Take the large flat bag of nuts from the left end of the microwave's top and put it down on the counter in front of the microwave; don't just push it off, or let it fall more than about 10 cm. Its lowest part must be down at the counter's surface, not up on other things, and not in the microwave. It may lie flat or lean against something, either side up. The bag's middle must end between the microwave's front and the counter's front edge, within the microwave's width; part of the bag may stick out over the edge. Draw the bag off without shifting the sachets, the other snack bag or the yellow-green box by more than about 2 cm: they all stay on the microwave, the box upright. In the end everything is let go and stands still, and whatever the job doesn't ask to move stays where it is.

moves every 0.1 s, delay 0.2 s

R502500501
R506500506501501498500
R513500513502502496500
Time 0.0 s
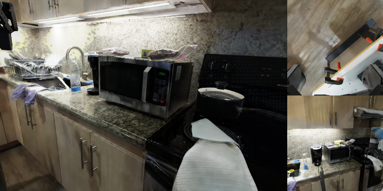C516 R420500329496600499508499400085

R519501521503504494500
R525502528504505493500
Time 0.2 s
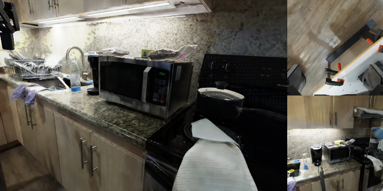C516 R421500330498600500508500400085

R529502535505506491500
R532501542507507490500
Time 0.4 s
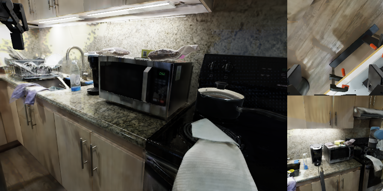C516 R425500334502600502505502400085

R533500549508508489500
R533499556511509488500
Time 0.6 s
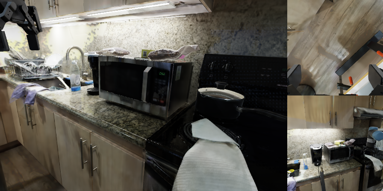C516 R430500340508600505501505400085

R531498563512509488500
R527498567515509489500
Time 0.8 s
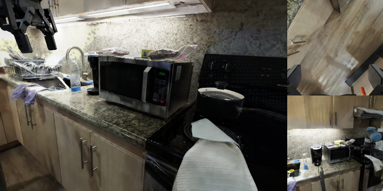C516 R438500352518598511496512401085

R523498571516509490500
R517497574518509491500
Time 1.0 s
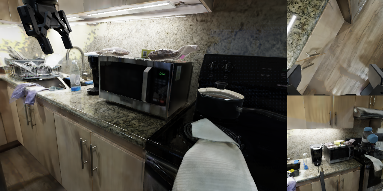C516 R442499361525595517492519402085

R511496577519508492500
R504495577521507494500
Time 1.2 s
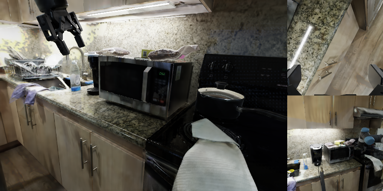C516 R446498374532591525488530405085

R498495576522507495500
R492495574522506497500
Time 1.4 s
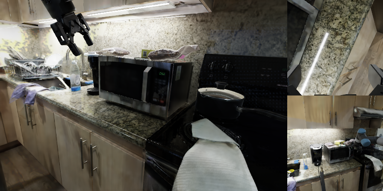C516 R448497388538586535486543411085

R486495571522505498500
R481495566522504499500
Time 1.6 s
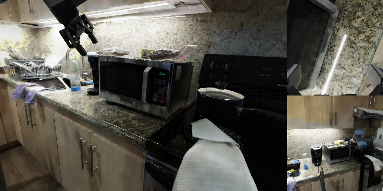C516 R448496405543577547483558421085

R477496560521503500500
R475497554520502502500
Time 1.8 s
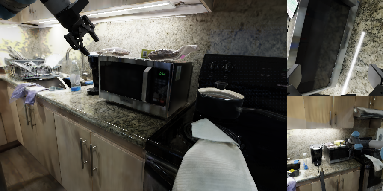C516 R446495414545571554482566427085

R474499547518501503500
R474499540516501503500
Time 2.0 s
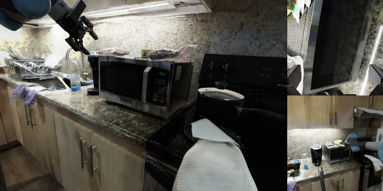C516 R441493425546563562481576438085

R476499533514500503500
R480500526511500503500
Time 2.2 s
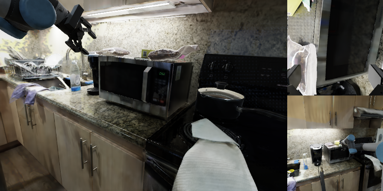C516 R436492435546555570479583449085

R484501519508500502500
R490502512504500501500
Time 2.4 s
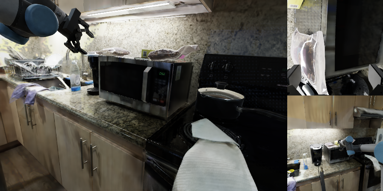C516 R433492439545551574478586454085

R495502505
R499503502
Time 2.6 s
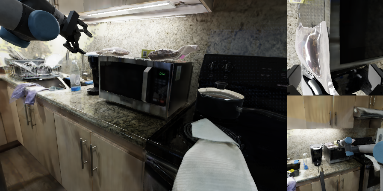C516 R430491442545547576477588459085

R499503501
R499503501
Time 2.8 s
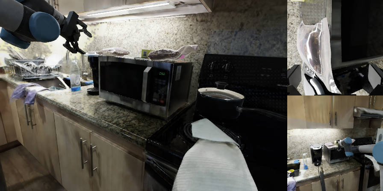C516 R429492443544547576477588459085

R499502500
R499502500
R500502500
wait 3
R500505504505500497460
R500509508509500494460
R500510509510500493460
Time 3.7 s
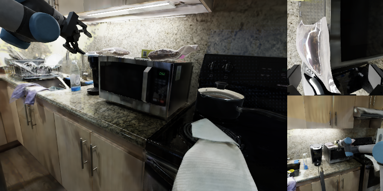C516 R429492443544546577477589460085

R501508509510500492465
R502508510512499491479
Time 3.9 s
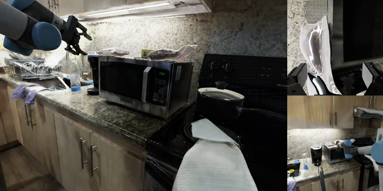C516 R429494445547538580482593467056

R502508512514499489491
R502507512514499489500
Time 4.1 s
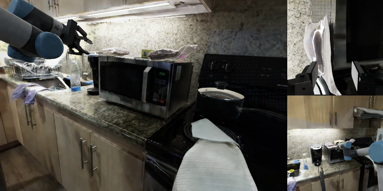C516 R430495446548532582486595471040

R503504511514500489500
R504503510515500489500
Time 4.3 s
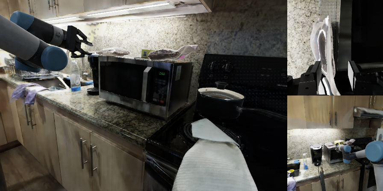C516 R430496449549518585494598482035

R505500510510500493500
R505500510504500497500
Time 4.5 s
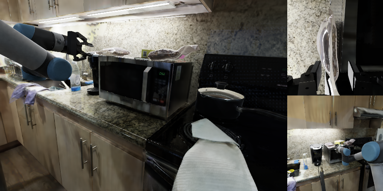C516 R431497450550507586501600491035

R506498510
R505499510
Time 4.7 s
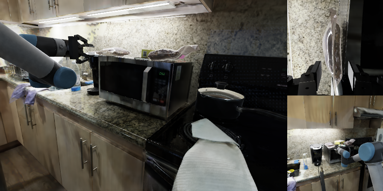C516 R431497452550503586503600495035

R505499509
R505499508
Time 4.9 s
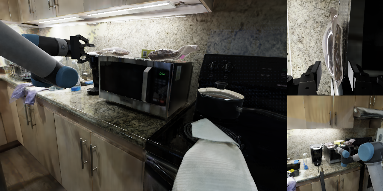C516 R432497453550503586503600495035

R504499507
R504499507
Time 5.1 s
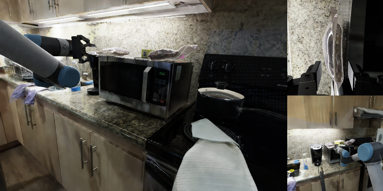C516 R433497455550503586503600495035

R504500506
R504500505
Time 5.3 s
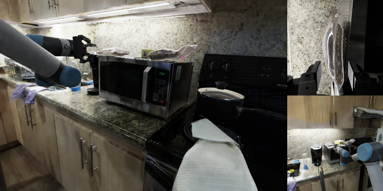C516 R434497456550503586503600495035

R503500504
R503499504
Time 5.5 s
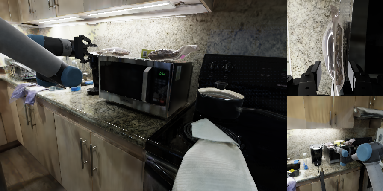C516 R434497457550503586503600495035

R503499504
R503499504
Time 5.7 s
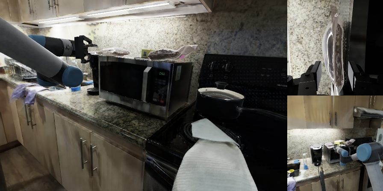C516 R435497458550503586503600495035

R503499504
R503499503
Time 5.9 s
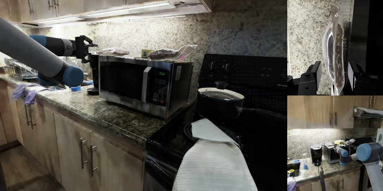C516 R435497459550503586503600495035

R502499503
R502500503
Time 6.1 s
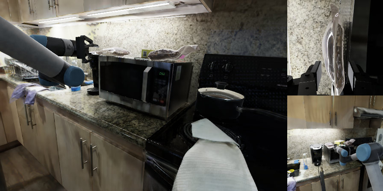C516 R435497459550503586503600495035

R502500503
R503500503
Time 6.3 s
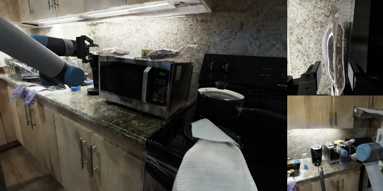C516 R436497459550503586503600495035

R502499503
R502499503
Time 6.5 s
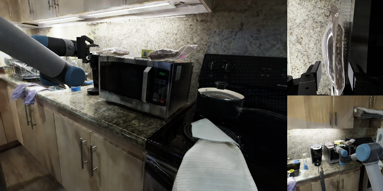C516 R436497460550503586503600495035

R502499503
R503500503
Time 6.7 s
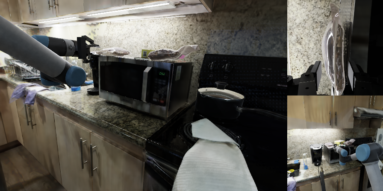C516 R436497460550503586503600495035

R502500503
R502500502
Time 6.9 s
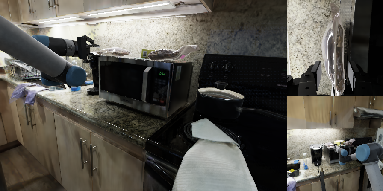C516 R436497461550503586503600495035

hold
hold
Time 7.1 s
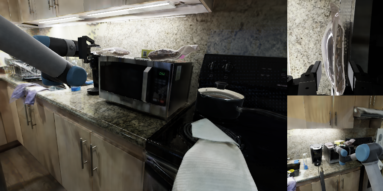C516 R437497461550503586503600495035

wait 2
R500499500500500500464
R500499500500500500464
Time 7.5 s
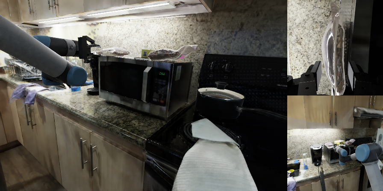C516 R437497461550503586503600495035

R500499500500500500465
R500498500500500500479
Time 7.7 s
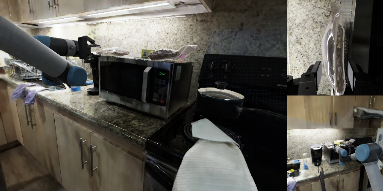C516 R437497461550503586503600495021

R500493499500500500493
R500486499500500499494
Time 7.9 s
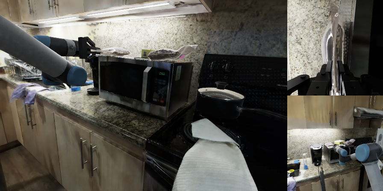C516 R437497461550503586503600495006

R500481499501500499494
R500478499
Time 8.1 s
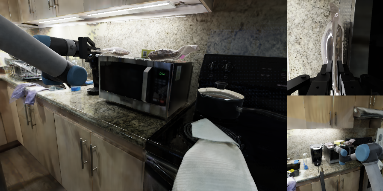C516 R437496461550504586503600494006

R499480499
R499484498
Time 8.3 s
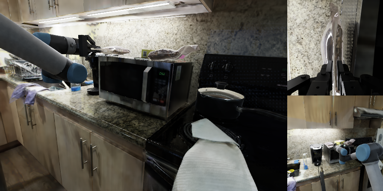C516 R437494462550503586503600494006

R499490498
R499492498
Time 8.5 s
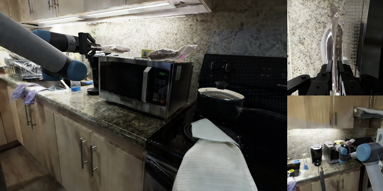C516 R437492462550503586503600494006

R499492498
R499493498
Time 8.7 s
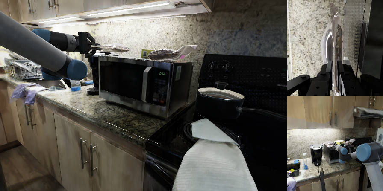C516 R437492462550503586503600494006

R499493498
R499495499
R499496499
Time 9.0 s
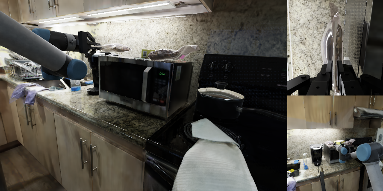C516 R437491461550503586503600495006

R499497500
hold
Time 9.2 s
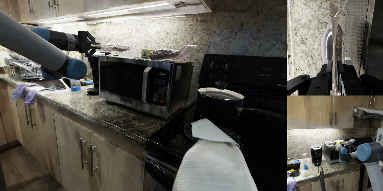C516 R437491461550503586504600495006

hold
hold
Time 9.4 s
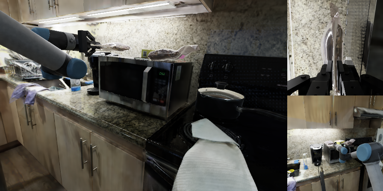C516 R437490461550502586504600495006

hold
R499499495
R497495480
R493491459
R488487439500501500494
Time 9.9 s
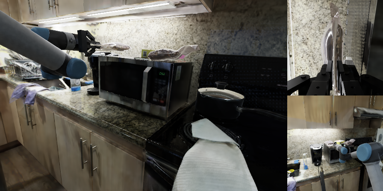C516 R437490460550502586504600495006

R482488423500502500494
R476491413
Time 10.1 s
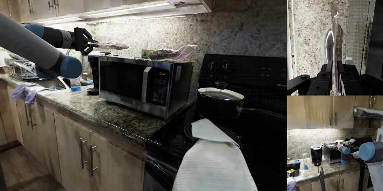C516 R435488452550502586504600495006

R471498407500502500494
R467504409500502500494
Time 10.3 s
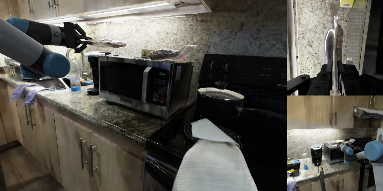C516 R432486438552502586504600495006

R465510415500503500494
R467513427
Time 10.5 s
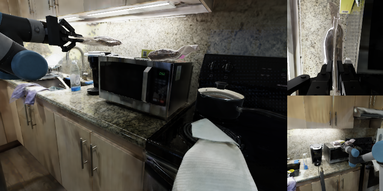C516 R426485421552502585503600495006

R473514444
R483510465
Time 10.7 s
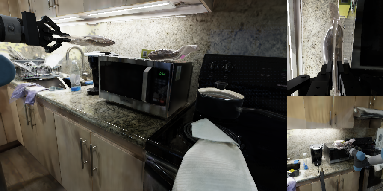C516 R420487406554502584503600495006

R493506485
R499503496
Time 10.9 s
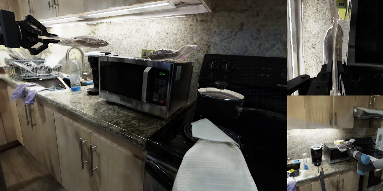C516 R414489395554502584503600495006

R501503500
R501503500
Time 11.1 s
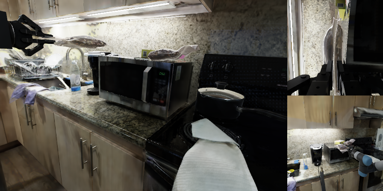C516 R414489394554502584504600496006

R501503500
R500502500
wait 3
R502504502
R505511506
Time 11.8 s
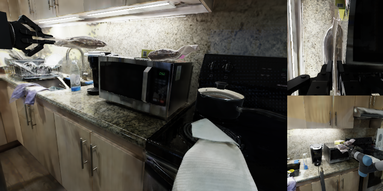C516 R414490394554502584503600495006

R510522513
R514534519
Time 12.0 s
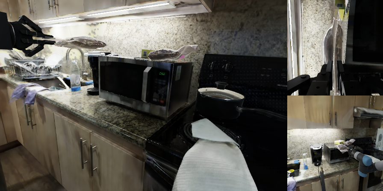C516 R414490394554502584503600495006

R516546522
R517556523
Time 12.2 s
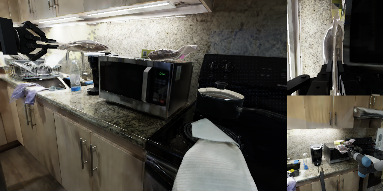C516 R417497398554502584503600495006

R516564522
R513571520
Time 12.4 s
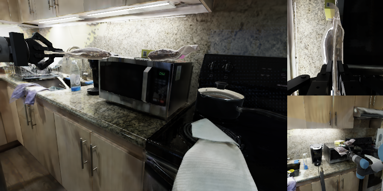C516 R420507402554502584503600495006

R509576515
R505578509
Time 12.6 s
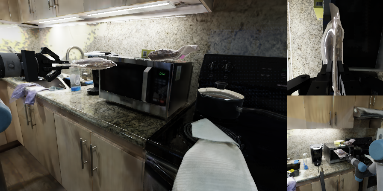C516 R422519405554502584503600495006

R501576504
R496572499
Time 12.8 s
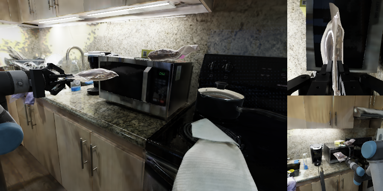C516 R424533407554502584503600495006

R494564496
R493553493
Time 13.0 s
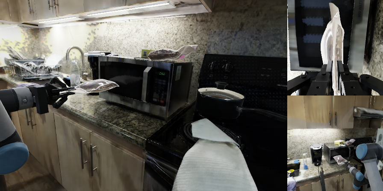C516 R424544407554502584503600495006

R493540493
R495525495
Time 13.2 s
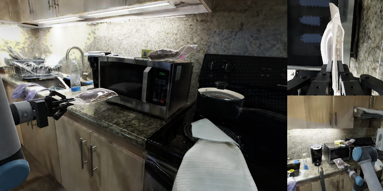C516 R422555406554502584503600495006

R498511499
R500502501
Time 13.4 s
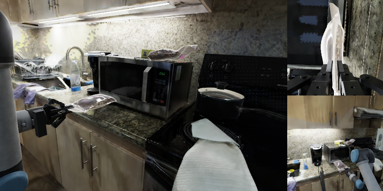C516 R421562405554502584503600495006

hold
hold
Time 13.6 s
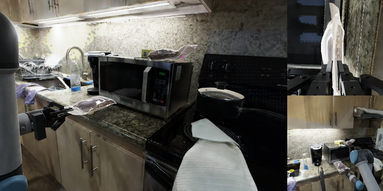C516 R421564405554502584503600495006

hold
R501502502
R502504504
R503506505
R503506505
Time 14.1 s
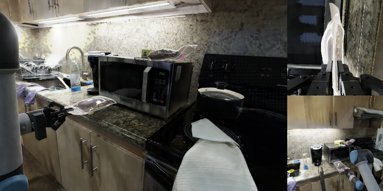C516 R421564405554502584503600495006

R503506505
R503505504
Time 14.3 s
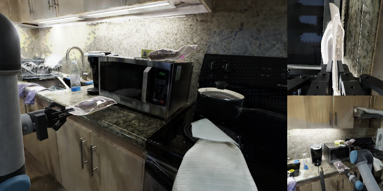C516 R422565406554502584504600495006

R502505504
R502504503
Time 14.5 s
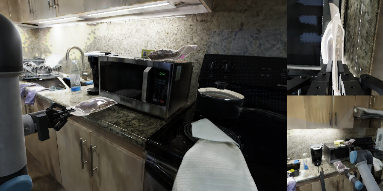C516 R422566407554502584504600495006

R502504503
R502503502
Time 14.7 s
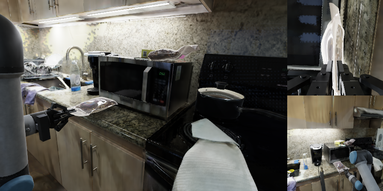C516 R423566407554502584504600495006

R501504502
R501504502
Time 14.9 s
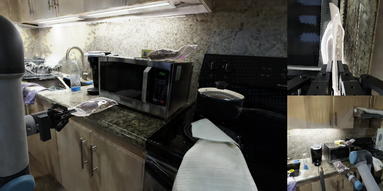C516 R423567408554502584504600495006

R501504502
R501503502
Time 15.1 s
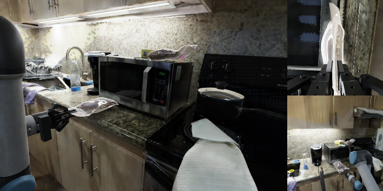C516 R423567408554502584504600495006

R501504502
R501504502
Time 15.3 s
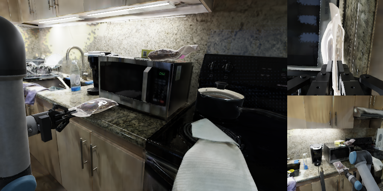C516 R423568408554502584504600495006

R501504501
R501503501
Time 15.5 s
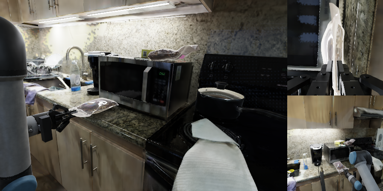C516 R423568409554502584504600495006

R501503501
R501503502
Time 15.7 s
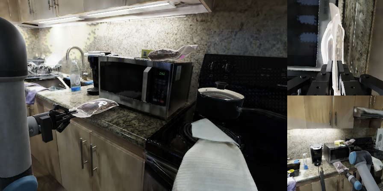C516 R423569409554502584503600495006

R501503502
R501504502
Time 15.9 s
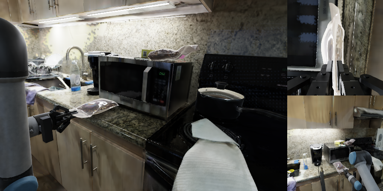C516 R424569409554502584504600495006

R501503501
R501502500
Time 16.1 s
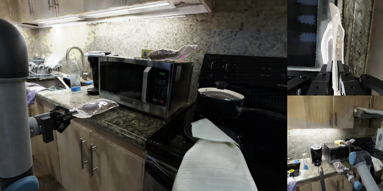C516 R424569409554502584504600495006

hold
hold
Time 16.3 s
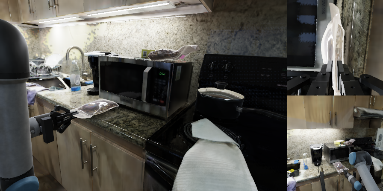C516 R424570410554502584503600495006

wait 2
R500501500499501500540
R499501499499501500540
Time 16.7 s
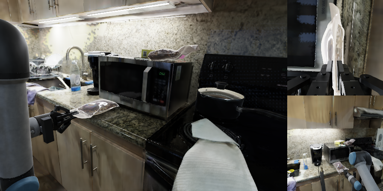C516 R424570410554502584503600495006

R496499494500500500540
R493497490500500500540
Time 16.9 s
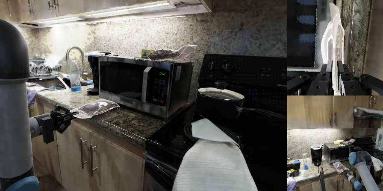C516 R424570410555503584503600495011

R492497488500500500540
R493498489500500500540
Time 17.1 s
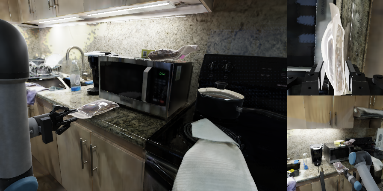C516 R423570408555503584503600495033

R494497490501500500534
R494498491500500500523
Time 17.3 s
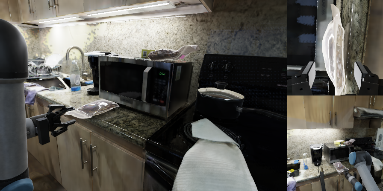C516 R422569406555503584504600495062

R494499492500500501512
R495499493
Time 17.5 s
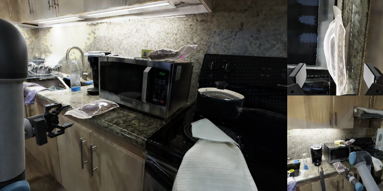C516 R421569404555502584504600495084

R496498494
R496498494
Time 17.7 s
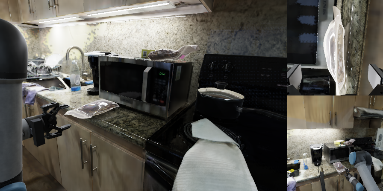C516 R420569403555503584503600495084

R496498494
R497498495
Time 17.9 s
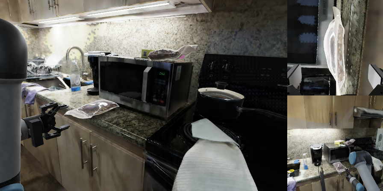C516 R419569402555503584503600495085

R498499496
R497493496
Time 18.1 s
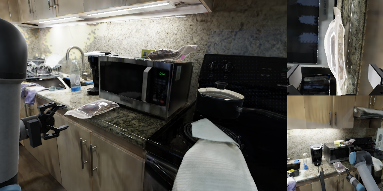C516 R418569401555503584503600495085

R497488495
R497486495
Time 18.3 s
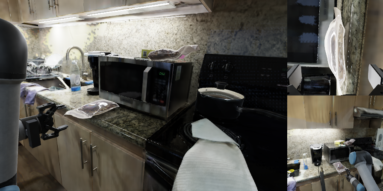C516 R418568401555503584503600495085

R498492497
R499497499
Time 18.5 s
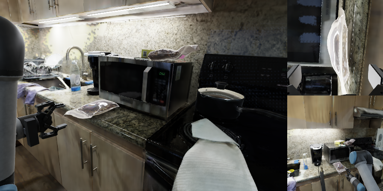C516 R417566399555503584503600495085

hold
hold
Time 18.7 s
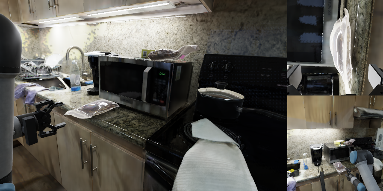C516 R417565399555503584503600495085

hold
hold
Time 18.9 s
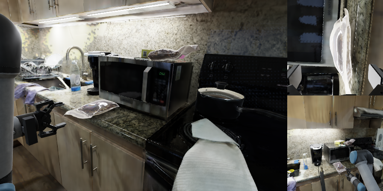C516 R417565399555503584503600495085

hold
hold
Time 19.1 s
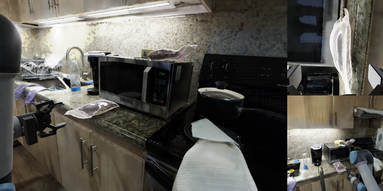C516 R417565399555503584503600495085

hold
hold
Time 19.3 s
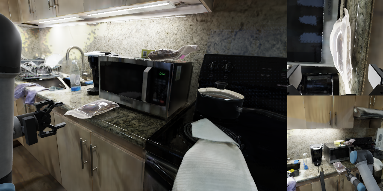C516 R417565399555503584503600495085

hold
hold
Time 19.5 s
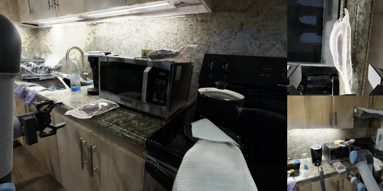C516 R417565399555503584503600495085

hold
hold
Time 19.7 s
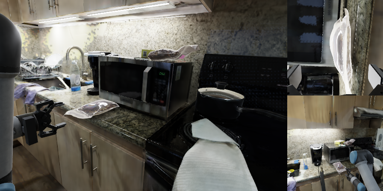C516 R417565399555503584503600495085

done
